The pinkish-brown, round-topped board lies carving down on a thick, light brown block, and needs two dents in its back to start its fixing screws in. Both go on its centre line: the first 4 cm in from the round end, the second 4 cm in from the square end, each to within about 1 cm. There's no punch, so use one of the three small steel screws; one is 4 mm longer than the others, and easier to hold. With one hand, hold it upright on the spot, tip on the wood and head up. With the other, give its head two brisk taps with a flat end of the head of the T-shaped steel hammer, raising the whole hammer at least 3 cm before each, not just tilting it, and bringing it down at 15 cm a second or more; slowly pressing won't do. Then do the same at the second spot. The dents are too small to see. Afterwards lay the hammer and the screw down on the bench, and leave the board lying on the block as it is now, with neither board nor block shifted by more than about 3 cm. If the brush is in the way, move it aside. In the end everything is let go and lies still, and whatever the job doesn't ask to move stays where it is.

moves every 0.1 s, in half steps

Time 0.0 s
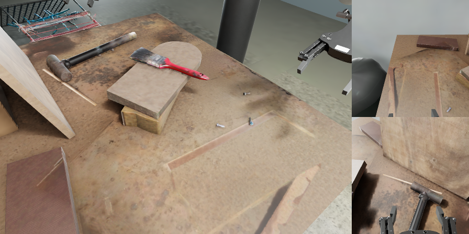C545 R431561421476560424405502531070e504551520 L564558331441559445433503575070e632547437

R500506500501502498477 L497502508502506494460
R500514500504504498477 L494502513502514487460
R502524501507508497485 L491504521503522478460
R503528499507508497500 L488506526503526473476
R507528497505508496500 L489506528503530471488
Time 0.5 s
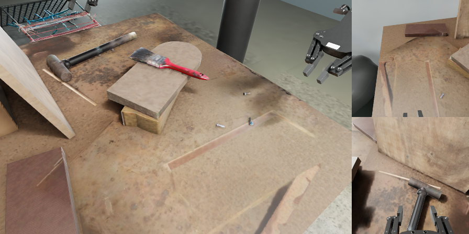C545 R431566422473564428407502537048e506551519 L562560336443570456447510584017e641541428

R506530499506510494500 L489506528503530471500
R506532499508510496500 L491508525501530469500
R504530498507508497500 L491510525503530471500
R504528498505508496500 L491512525503528471500
R503530499508510496500 L491512525503528471500
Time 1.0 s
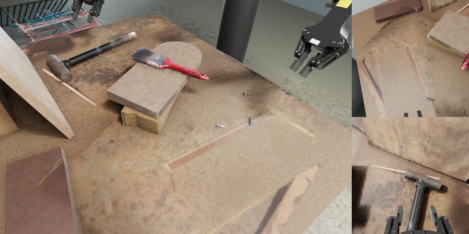C545 R431574423469569435411502545048e510552516 L559563344454584473475517595015e649528412

R504530498508510496500 L490512527503530471500
R505528496505508496500 L492512523503528471500
R504528498505508496500 L490512522503528471500
R504530498508510496500 L489512524501530472500
R505530496508510496500 L490512522501530472500e478440438
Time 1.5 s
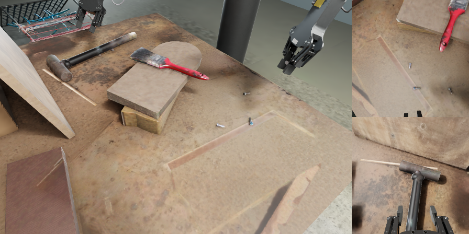C545 R431581423465574443415501553048e513553512 L557567351471595486505516599015e647515396

R506528494505508496500 L489514524503528471500e470440440
R504528498505508496500 L492512519501528469500
R504530498508510496500 L489512521501530472500
R504530498508510496500 L484514525503530473500
R506528494505508496500 L486516525501530472500
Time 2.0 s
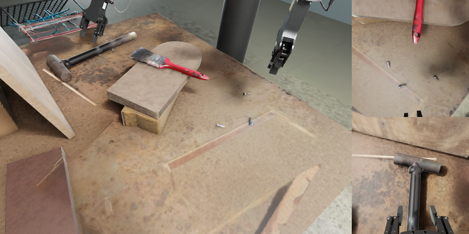C545 R432589424463579451420499560048e516553507 L555572359494600494533508594015e637503383

R504526498505508496500 L489514517500528474500
R504524498505508496500 L490512515501524477500
R504516498504506498500 L495506508499516483500
R504510498e496500499 L494504506498512489500
R502504497e491500506 L497502501499506494500
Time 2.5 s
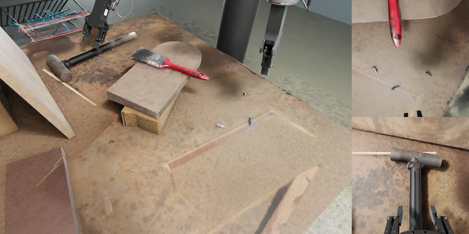C545 R432593423462580455423499564048e518553504 L553575362508599494548501588015e627493376

hold
R502504501
R502504501
hold
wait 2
R500502500 L499504497502488504500
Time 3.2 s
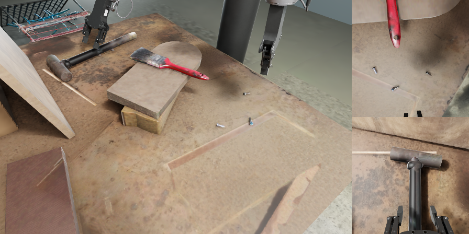C545 R432594424462581455423499564048e517553504 L553575362508600495548501588015e626493376

R498504499 L497510493504478505500
R496508495 L497518486503464509500
R494508494 L497522483504454512500e512520508
R494506491 L499524483504450512500e512492500
R494506491 L503522478501450510500
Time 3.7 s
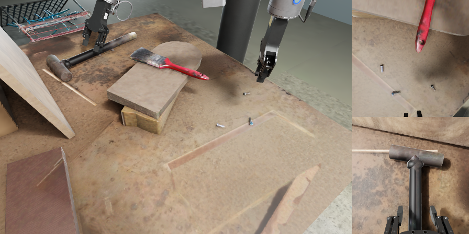C545 R432596423462581456423499563048e517553504 L551579361500600501520499598015e627495377

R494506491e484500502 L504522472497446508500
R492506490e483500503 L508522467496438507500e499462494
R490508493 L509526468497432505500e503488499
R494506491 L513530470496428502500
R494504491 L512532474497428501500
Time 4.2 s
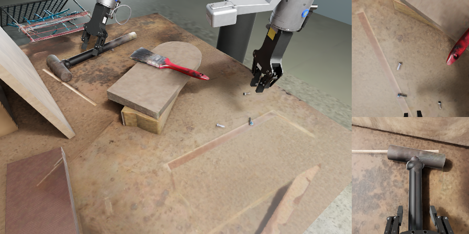C545 R431598422462581456423499564048e515553504 L549583356493600499482500598015e627490376

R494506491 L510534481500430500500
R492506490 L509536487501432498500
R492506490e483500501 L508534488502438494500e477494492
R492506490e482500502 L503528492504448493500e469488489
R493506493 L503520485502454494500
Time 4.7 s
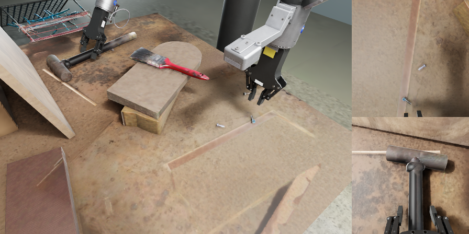C545 R429601420462581456423499564048e513553504 L550591353496600497430499571015e623495376

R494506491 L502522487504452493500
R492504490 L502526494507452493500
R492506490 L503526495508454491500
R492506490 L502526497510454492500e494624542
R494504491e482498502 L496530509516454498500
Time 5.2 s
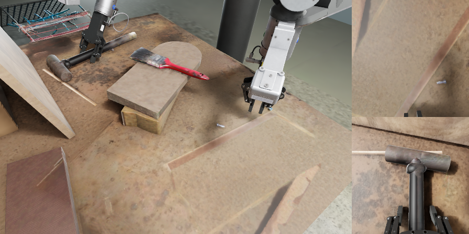C545 R428604419462581455423499564048e512553503 L551595350504600502407502537015e618508379

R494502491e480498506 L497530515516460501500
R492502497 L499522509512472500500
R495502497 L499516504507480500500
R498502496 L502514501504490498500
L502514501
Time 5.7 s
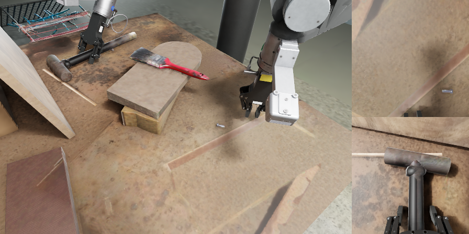C545 R427604418462581455423499564048e510553504 L550600351502600509402500518015e616517383

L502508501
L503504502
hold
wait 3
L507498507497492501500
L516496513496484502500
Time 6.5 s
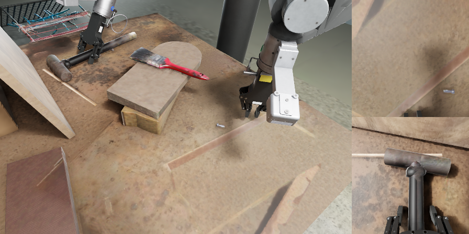C545 R427604418462581455423499564048e510553504 L551600352501600509401500515015e618518384

L526494519493476503500
L530492524493468503500
L532496528495466504500
L533498529496464502500
L533502529499464502500
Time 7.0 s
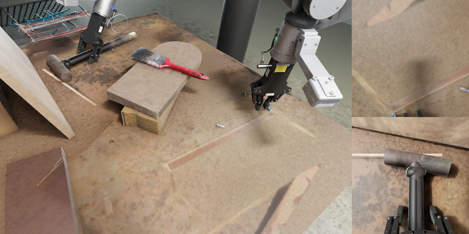C545 R427604418462581455423499564048e510553504 L558599358498600504401498485015e630518388

L532504531502466504500
L530506527504468505500
L528508523507472504500
L518508517505480503500
L514506512503486502500
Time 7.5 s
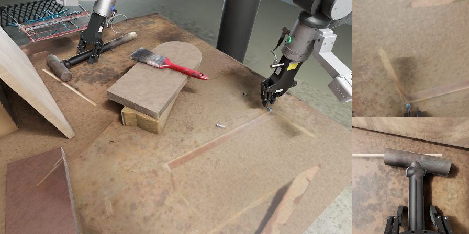C545 R427604418462581455423499564048e510553504 L564601364494600506407496463015e638521393

L506502506502494501500
hold
hold
hold
R500500500501500498460 L502510497
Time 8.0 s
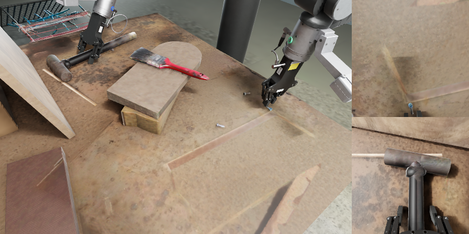C545 R427604418462581455423499564042e510553504 L565602364493600506408496461015e638522394

R500500500501500498460 L504522498
R500500500501500498464 L503522499
R499498502500500500475 L502518504
R499500502500500500475 L501514503
R500498500500500500475 L501512503e495516511
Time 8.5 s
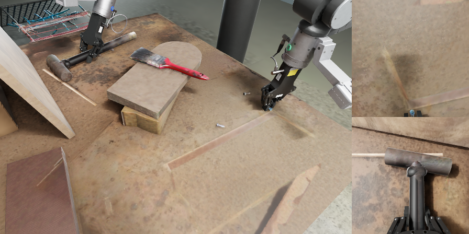C545 R427604418462581455423499564026e509553503 L565605364493600506408496461015e638523395

R500498500e489500510 L499508502e495516511
Re489500510 L498506503
L501506503
L501506503
L501506503
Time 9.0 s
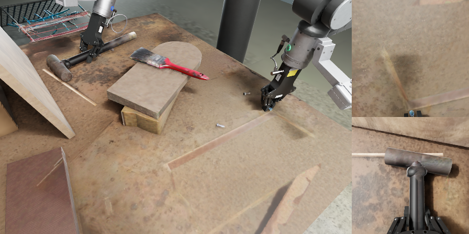C545 R427604418463581455423499563026e508553504 L565605364493600506408496461015e638524396

L501506503
L501506503
L501506503
L501506503
L501506503
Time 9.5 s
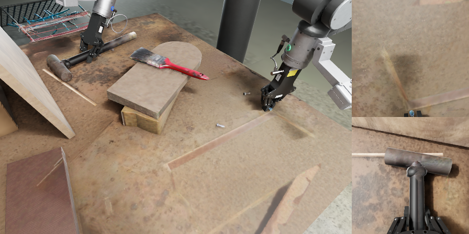C545 R427604418462581455423499564026e508553505 L565605364493600506408496461015e638524396

L501506503
L501506503
L501506503
L501506503
L501506503
L501506503
L501506503
L501506503
L499506504
L499506504
L499506504500500500485
L499506504500500500485
L501502503500500500493
L501502503500500500494
L501502503500500500494
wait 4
R500478500 L501478503502502494494
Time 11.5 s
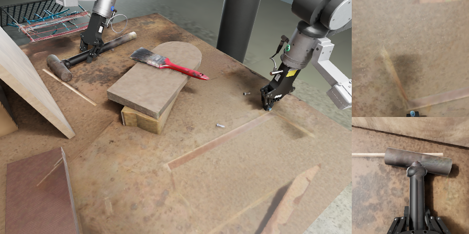C545 R428604418463582456423499564026e507552505 L565606365494600507408497461006e638523395

R503456499 L499456504502504489494
R502438497504484512490 L489440498488522490494
R498426489509470523490 L489438498478536490494
R500430493513466528490 L482442505474542492494
R503436495510466528490 L481446507472542496494
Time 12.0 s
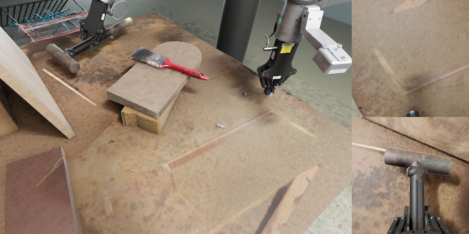C545 R431593419463582457413485547026e500550513 L563594367501600493401500485006e637513387

R509436494507464529490 L477450516472542499494
R511438495509464530490 L476452518472542499494
R513438492506466530490 L470458524473542501494
R517438492504466531490 L467460524473542504494
R522442493502464533490 L466464530475542505494
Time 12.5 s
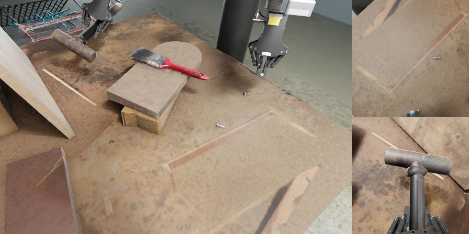C545 R437582418459577451409463517026e488544526 L555584372493595469402500522006e637507384

R522444495501464532490 L466468530474542507494
R525446495499466531490 L463472535476542508494e500482493
R525446495498466532490 L463476538477542509494e500480493
R529448493496466531490 L461476534477542513494
R530450494495466533490e493470543 L460480539478542515494
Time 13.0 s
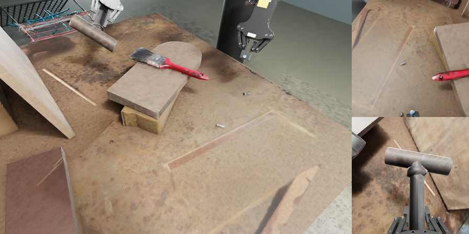C545 R445572418458567439420441490026e481534538 L545577380469584455417500556006e637505384

R532452495492466533490e499470545 L461486541481542514494
R537456495490468529490 L463490542483542515494
R533458498487468530490 L464494541483540518494
R533458498487468530490 L464498541485540516494
R535462497486468529490 L462500540486540517494
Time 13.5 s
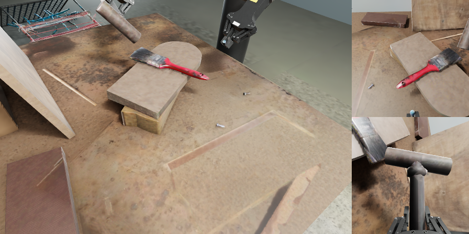C545 R455566418465553423441423474026e480525549 L533574390439568460445500584006e641504385

R537462495484466528490 L463502535487540520494
R537464495481468528490 L465506532489538521494
R535468497480468527490 L464508529490538522494
R537474498479468525490 L464510526492538523494e511506509
R534478499477468523490 L465512525493538522494e504512508
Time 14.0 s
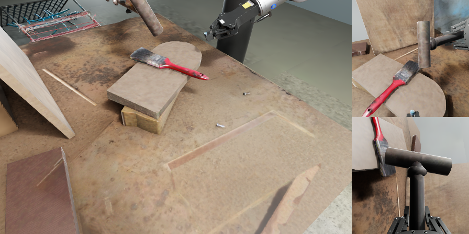C545 R467560417481534408468409473026e478516556 L521574401415549483480500598006e643505387

R535480497477468521490 L465512520496538524494
R535482497475470520490 L461510520497538527494
R533486498474470519490 L464516515498538525494
R532486495473468516490 L465520517501538524494
R523486494474472514490 L465522510500532522494
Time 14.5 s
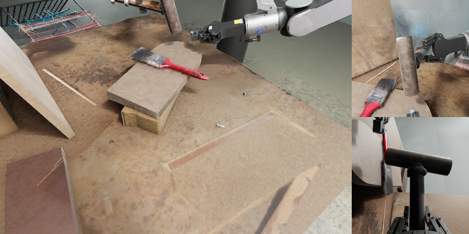C545 R477560418506514401488402485026e476514555 L512577407405528515516499599006e637510386

R517484492473478511490 L463522512501528517494
R508486491480484506490 L466522509501514510494
R504484491483490503490 L467522502
R497478491489496502490 L480510501
R497478491491500499490 L491500496
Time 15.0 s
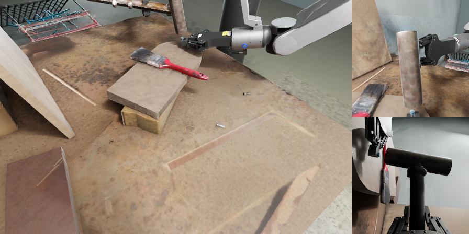C545 R480561418516505401494400494026e475517553 L506582410406522525525500597006e628516385

R497478491493500500490 L497496493
R498478492493500500490 L496494495
R496476492493500500490 L496494495
R497478493493500500490 L496494495
R497482493 L498496496
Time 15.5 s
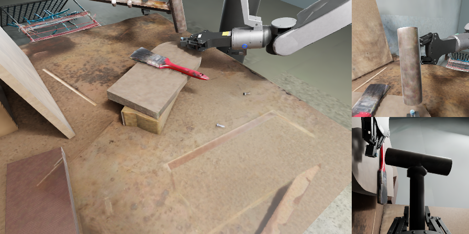C545 R480560417516503401493400496026e475518552 L506582410406522524525500597006e628516385

R498488496 L499498497
R499492497
R501496498
R500498500
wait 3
R498504499499498504490 L497506498
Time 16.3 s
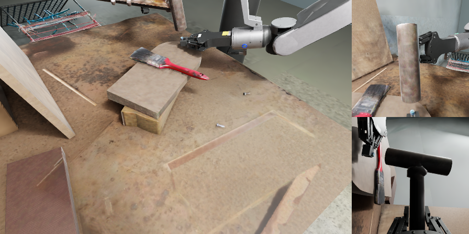C545 R480559417516502401494400497026e475518552 L506582409405522524525500597006e628516385

R499508497500498507490 L495514497
R496514495501500510490 L496518499
R498516496501500510490 L501518503
R495514497500500507490 L502514504
R495512497499500504490 L502512504
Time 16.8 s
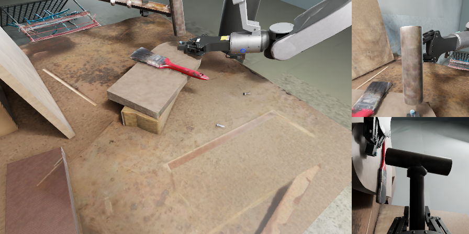C545 R480561416518503402501400497026e475519551 L505585408405521523524500597006e627517386

R496508499 L501510506
R497504501 L501508506
L502508504
R497504501 L504508505
R499504502 L504508505
L504508505
L502508504
L503508502
L503508502
L503508502
L503506502
L503506502
L503508502
L503506502
L503506502
L504506501
R497460498502502501490 L504506501
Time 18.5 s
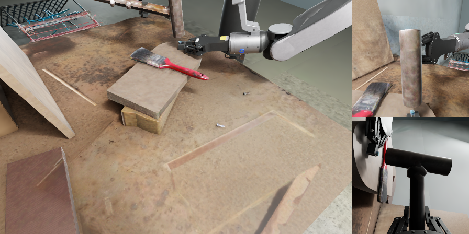C545 R479561416517504402502400497026e475519551 L505585408405521524524500597006e626518386

R494420498 L503506502
R498430499 L503506502
R506476502 L503506502
R505580503 L503506502
R502648501 L503506502
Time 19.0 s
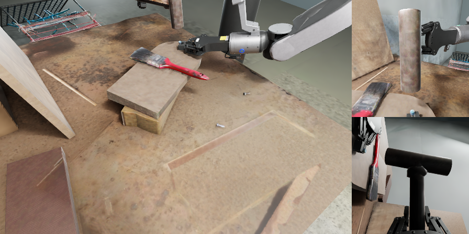C545 R479560417517503402504400498026e473515552 L505585408405521524524500597006e626518386

R499544497 L503506502
R497386491 L504506501
R505380496496498502474 L503506502
R512454500498498503475e495480511 L503506502
R507588507504500501475e531552489 L503506502
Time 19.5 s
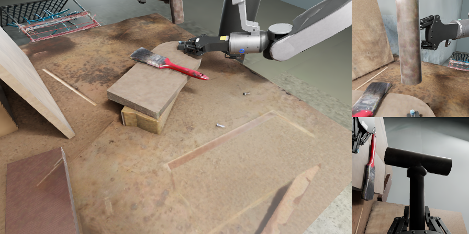C545 R479553416516503401503400498026e472513553 L505585408405521524524500597006e626518386

R500648500500500500475 L503506502
R498562496 L503506502
R498430492 L503506502
R502418497499498502474 L503506502
R506466499499498502475 L503506502
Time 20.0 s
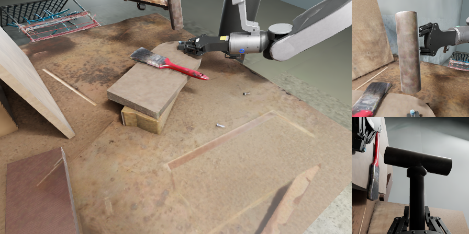C545 R478556416516503401502400498026e474517552 L505585408405521524524500597006e626518386

R505508503503498499475 L503506502
R502502501500498500475 L503506502
L503506502
L503506502
L503506502
L503506502
L503506502
L503506502
L503506502
L503506502
L503506502
R495480489500502500490 L499484490498500496494
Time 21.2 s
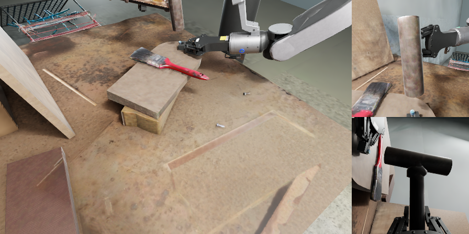C545 R479557416516504401502400496026e474517551 L505585409405521524524500597006e626517386

R490458479499504502490 L494462480497500498494
R476442446496506502490 L475446443494502501494
R466444418497506501490 L456436411494502506494
R456456399496504499490 L445444387493498507494
R454466395494504501490 L444458389493498507494e468502494
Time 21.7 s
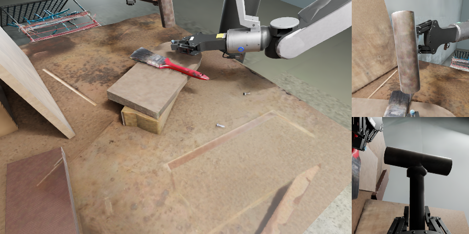C545 R471548399512504401503400497026e472524542 L498577392406524525526503597006e623513382

R449482392496506502490 L444472389492500504494e456514498
R451486392496504499490 L443478383494498506494
R454498391496504499490 L443492386495498504494
R454504391497506501490 L442496388494500506494
R459518406497506501490 L449508402492500504494
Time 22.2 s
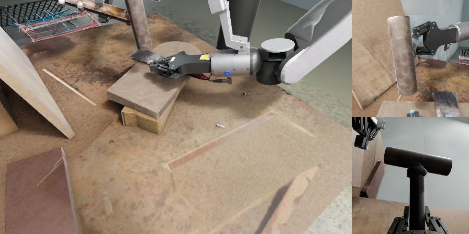C545 R459549374508502400503400498026e472536519 L486578366406523525527506596006e607517383

R466526420 L456518414492498504494
R481530449498504499490 L469520446494498506494e413532534
R491526473 L481522471495498504494
R500512488 L490510489
R501502496 L493496493
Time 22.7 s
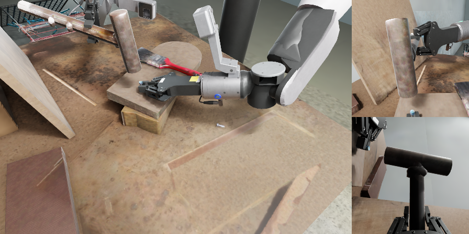C545 R455556366506502400503400498026e473539508 L482584357406524524526510596006e590523389

R502494497 L495488497
R502492497 L494488498
R502492497 L494488498
R502492497 L494488498
R502494497 L497492498
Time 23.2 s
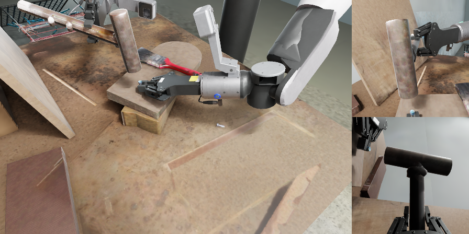C545 R456556366506502400503400498026e473539508 L481583356405523523526510596006e590523389

R502496497 L498494499
L498496499
hold
hold
hold
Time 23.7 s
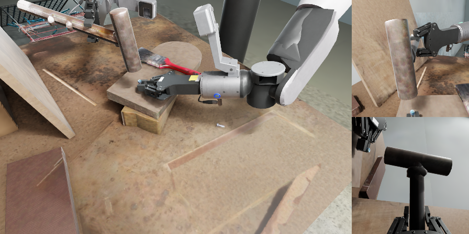C545 R456555365506501400503400499026e473539507 L481582356405522524526510596006e589523389

hold
R499510502 L499504502
R499518502497500501490 L499510502
R499528504 L498514503
R501530503 L499516504
R501524503 L501514503
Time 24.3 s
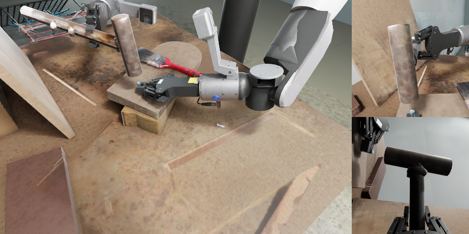C545 R456558366506500400504400501026e474539507 L481584356405522523526511596006e586524391

R501522503 L501512503
R501512503 L501508503
R499508502 L501506506
R499506502 L502504504
R499506502 L503506502
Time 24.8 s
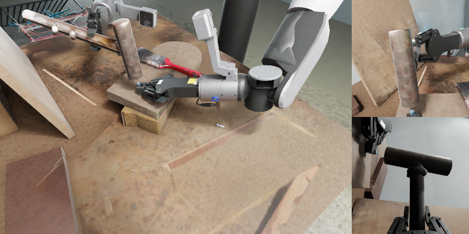C545 R456561366506500400503400500026e474539506 L480584356405522523526511596006e584524392

R499504502 L503506502
L502506504
L501504503
L503504499
hold
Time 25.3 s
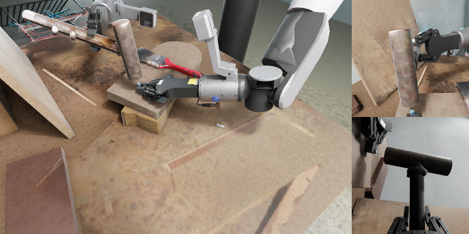C545 R456561366506500400503400500026e474539507 L481585357405522523526511596006e584524392

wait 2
R499462502
R497424501
R496432499
R496470499
R497578501
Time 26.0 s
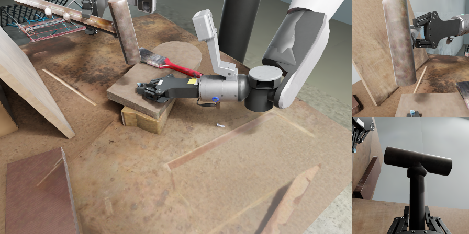C545 R455552366506498400504400502026e473538509 L481585357405522523526511596006e584524392

R499650502
R502552501507502497490
R506398499
R506376499493498503473
R497440501492500502475
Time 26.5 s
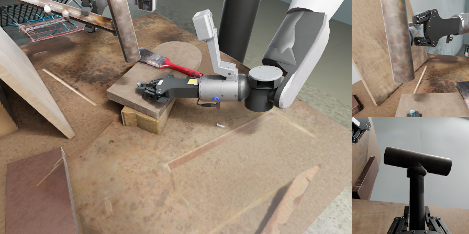C545 R456550366506498400503400502026e473539508 L481585356405522523526511596006e584524392

R498584503504502501475
R501656503503500499475
R504572501
R504442498
R505416496496498502474
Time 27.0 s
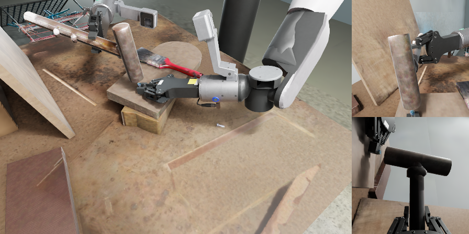C545 R456559366506501400503400500026e475540507 L481585356405522523526511596006e584524392

R497458498494500501475
R496506502502502501475
R499506502502502501475
hold
hold
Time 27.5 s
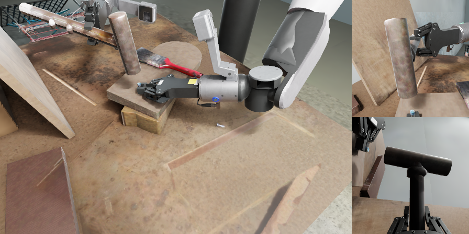C545 R455557366505500400504400500026e475539508 L481585356405522523526511596006e586524391

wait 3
R494492513504504498490 L514496497
R486484525508508496490 L526490493
R478482533515522491490 L540482486498500492494
R475486534522532485490 L541476484495500485494
R486490536522534481490 L541470481494500480494
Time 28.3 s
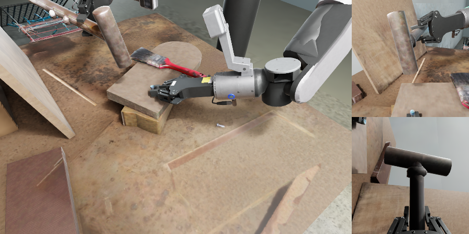C545 R450555372487515402494401486026e476540516 L490585354408532522527509596006e600519384

R489490536523532479490 L533468483494500480494
R485494538520534477490 L527468484493500478494
R484494535517534478490 L526470481494500477494
R486500536515534477490 L525470480494500477494
R483502537514534475490 L523472479493500478494
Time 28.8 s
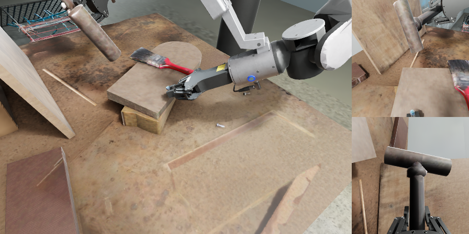C545 R445557383463538415466410475026e481542518 L499582350419555520528507596006e611507378

R480504537512534474490 L522476481493500478494e521468490
R480506537510534473490 L522478481494498477494e515472491
R480508535509534472490 L518476480494498480494
R478506533508534474490 L516478479493500478494
R475508534505536474490 L516486479494500477494
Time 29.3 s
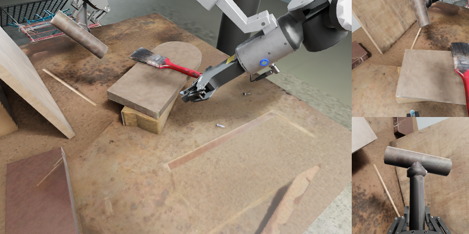C545 R440562394451558435436425482026e485545513 L507581345434574515528505596006e614500375

R476512532501536472490 L515486481494500477494
R476518532500534471490 L511490483494502477494
R476524532500536471490 L510492485494502477494
R475530534497536472490e549522465 L508498484494500477494
R479532532495536471490e561524461 L508500484494500477494
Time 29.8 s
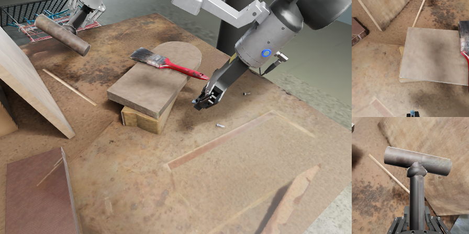C545 R434567403449570450417445508026e491548507 L514583340454588510528503596006e608494374

R482540534494536470490 L507504486494500477494
R486546532494536470490 L504508486494500477494
R486546529490536472490 L503512488495500475494
R487548527488536471490e577512452 L502514489495500475494
R491554525487536472490e581506446 L500518488495502475494
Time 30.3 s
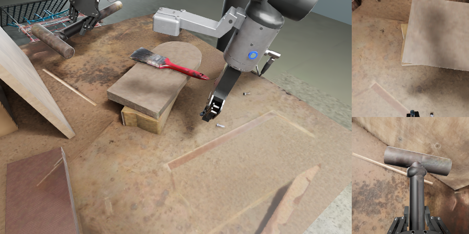C545 R429578412453579461414469541026e506552497 L519589336478597505528501596006e597493374

R496556521484534473490 L499524490495502475494
R498554513481532474490 L498532492494500480494e443522518
R496556514480534475490 L497542493495500485494e450532522
R496564509488518485490 L494548501
R499574504494502494490 L492546502
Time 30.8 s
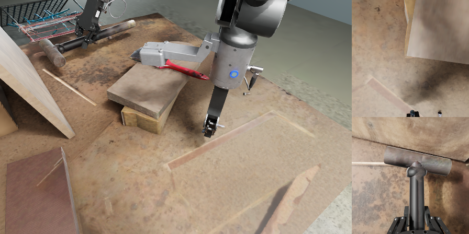C545 R427593417457582462424491565026e520551488 L520599333492600501527501596006e584498378

R503566499 L495538504
R505558503 L494530506
R506538494e492506523 L491518503
R508526491e486506525 L491512503
R506516494 L489506505
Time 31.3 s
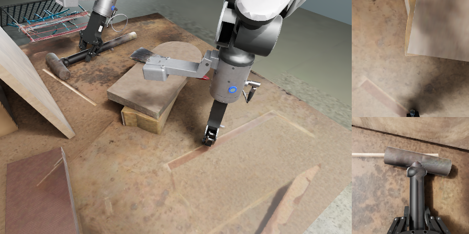C545 R427603419458582462425492565026e519552491 L521605333493600501527501596006e581503381

R506512494 L489502505
R505506492 L489500505
R507506493e491502513 L489500505
R507506493e491502513 L489500505
R508506496 L490500508
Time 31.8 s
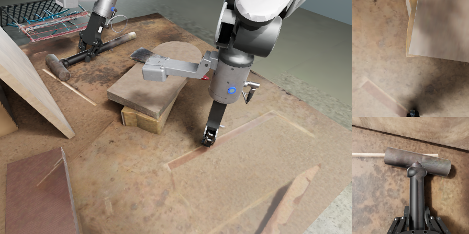C545 R426604418457582461425492565026e518552492 L521605333492600501527501596006e580503381

R509506494 L493500507
R509506494 L494500506
R508506496 L494500506
R506506499 L494500506
R504506501 L495500504
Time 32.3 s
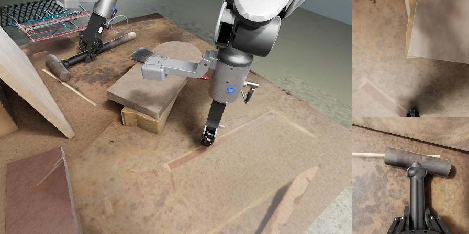C545 R426604418457582461424491564026e518552493 L520605333492600501528501596006e580503381

R504504501 L496500502
R504504501
R502504501
R502504501
R502504501
R503504499
R502504501
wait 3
R502502501500500500530 L500498500500500500514
R502502501500500500530 L500498500500500500512
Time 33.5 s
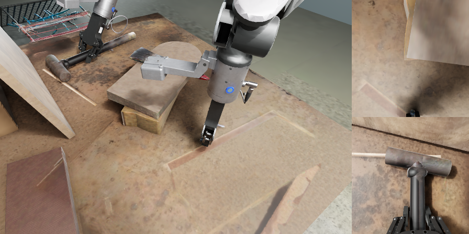C545 R427604417458581460423491564038e518552493 L520605334491600502528501596012e581502381

R502472501502500501525 L500474500500500500509
R501444503503502499508e476502518 L501450498
R493404500e462502521 L500412493
R485386505 L498390492
R487420498498500506500 L498422489
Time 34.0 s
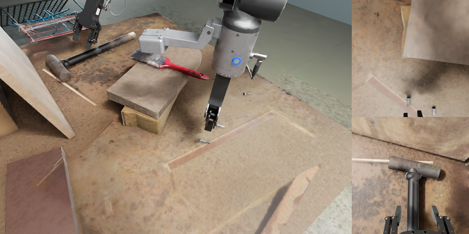C545 R427590419458583463423489563054e514552494 L520592335492600503528499596017e587494376

R497462491494502501500 L497466491
R494490501 L502494497
R493492503 L501496496
R493492503 L502496494
R494492501 L502496494
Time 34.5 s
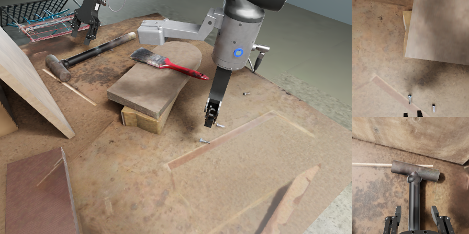C545 R428586417458582461423491563054e515552491 L520588334491600502528500596017e588492376

R494492501 L501498496
R494494501
R496498502
hold
hold
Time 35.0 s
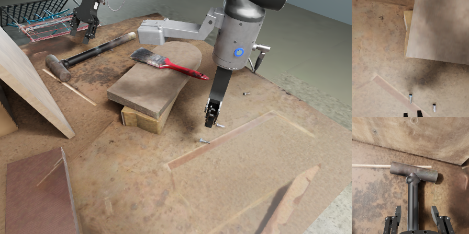C545 R427585418458582461424491564054e515552491 L520588334491600502528501596017e588492376

hold
hold
hold
hold
hold
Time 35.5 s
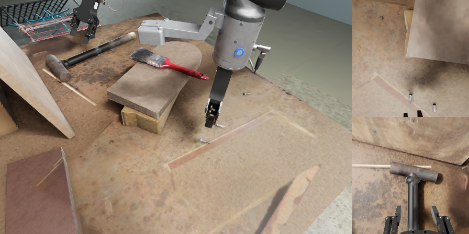C545 R427585418458582461424491564054e515552491 L520588334491600502528501596017e588492376

hold
hold
hold
hold
hold
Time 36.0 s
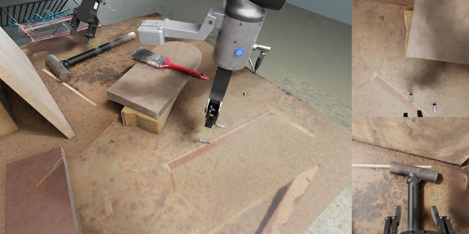C545 R427585418458582461424491564054e515552491 L520588334491600502528501596017e588492376

done
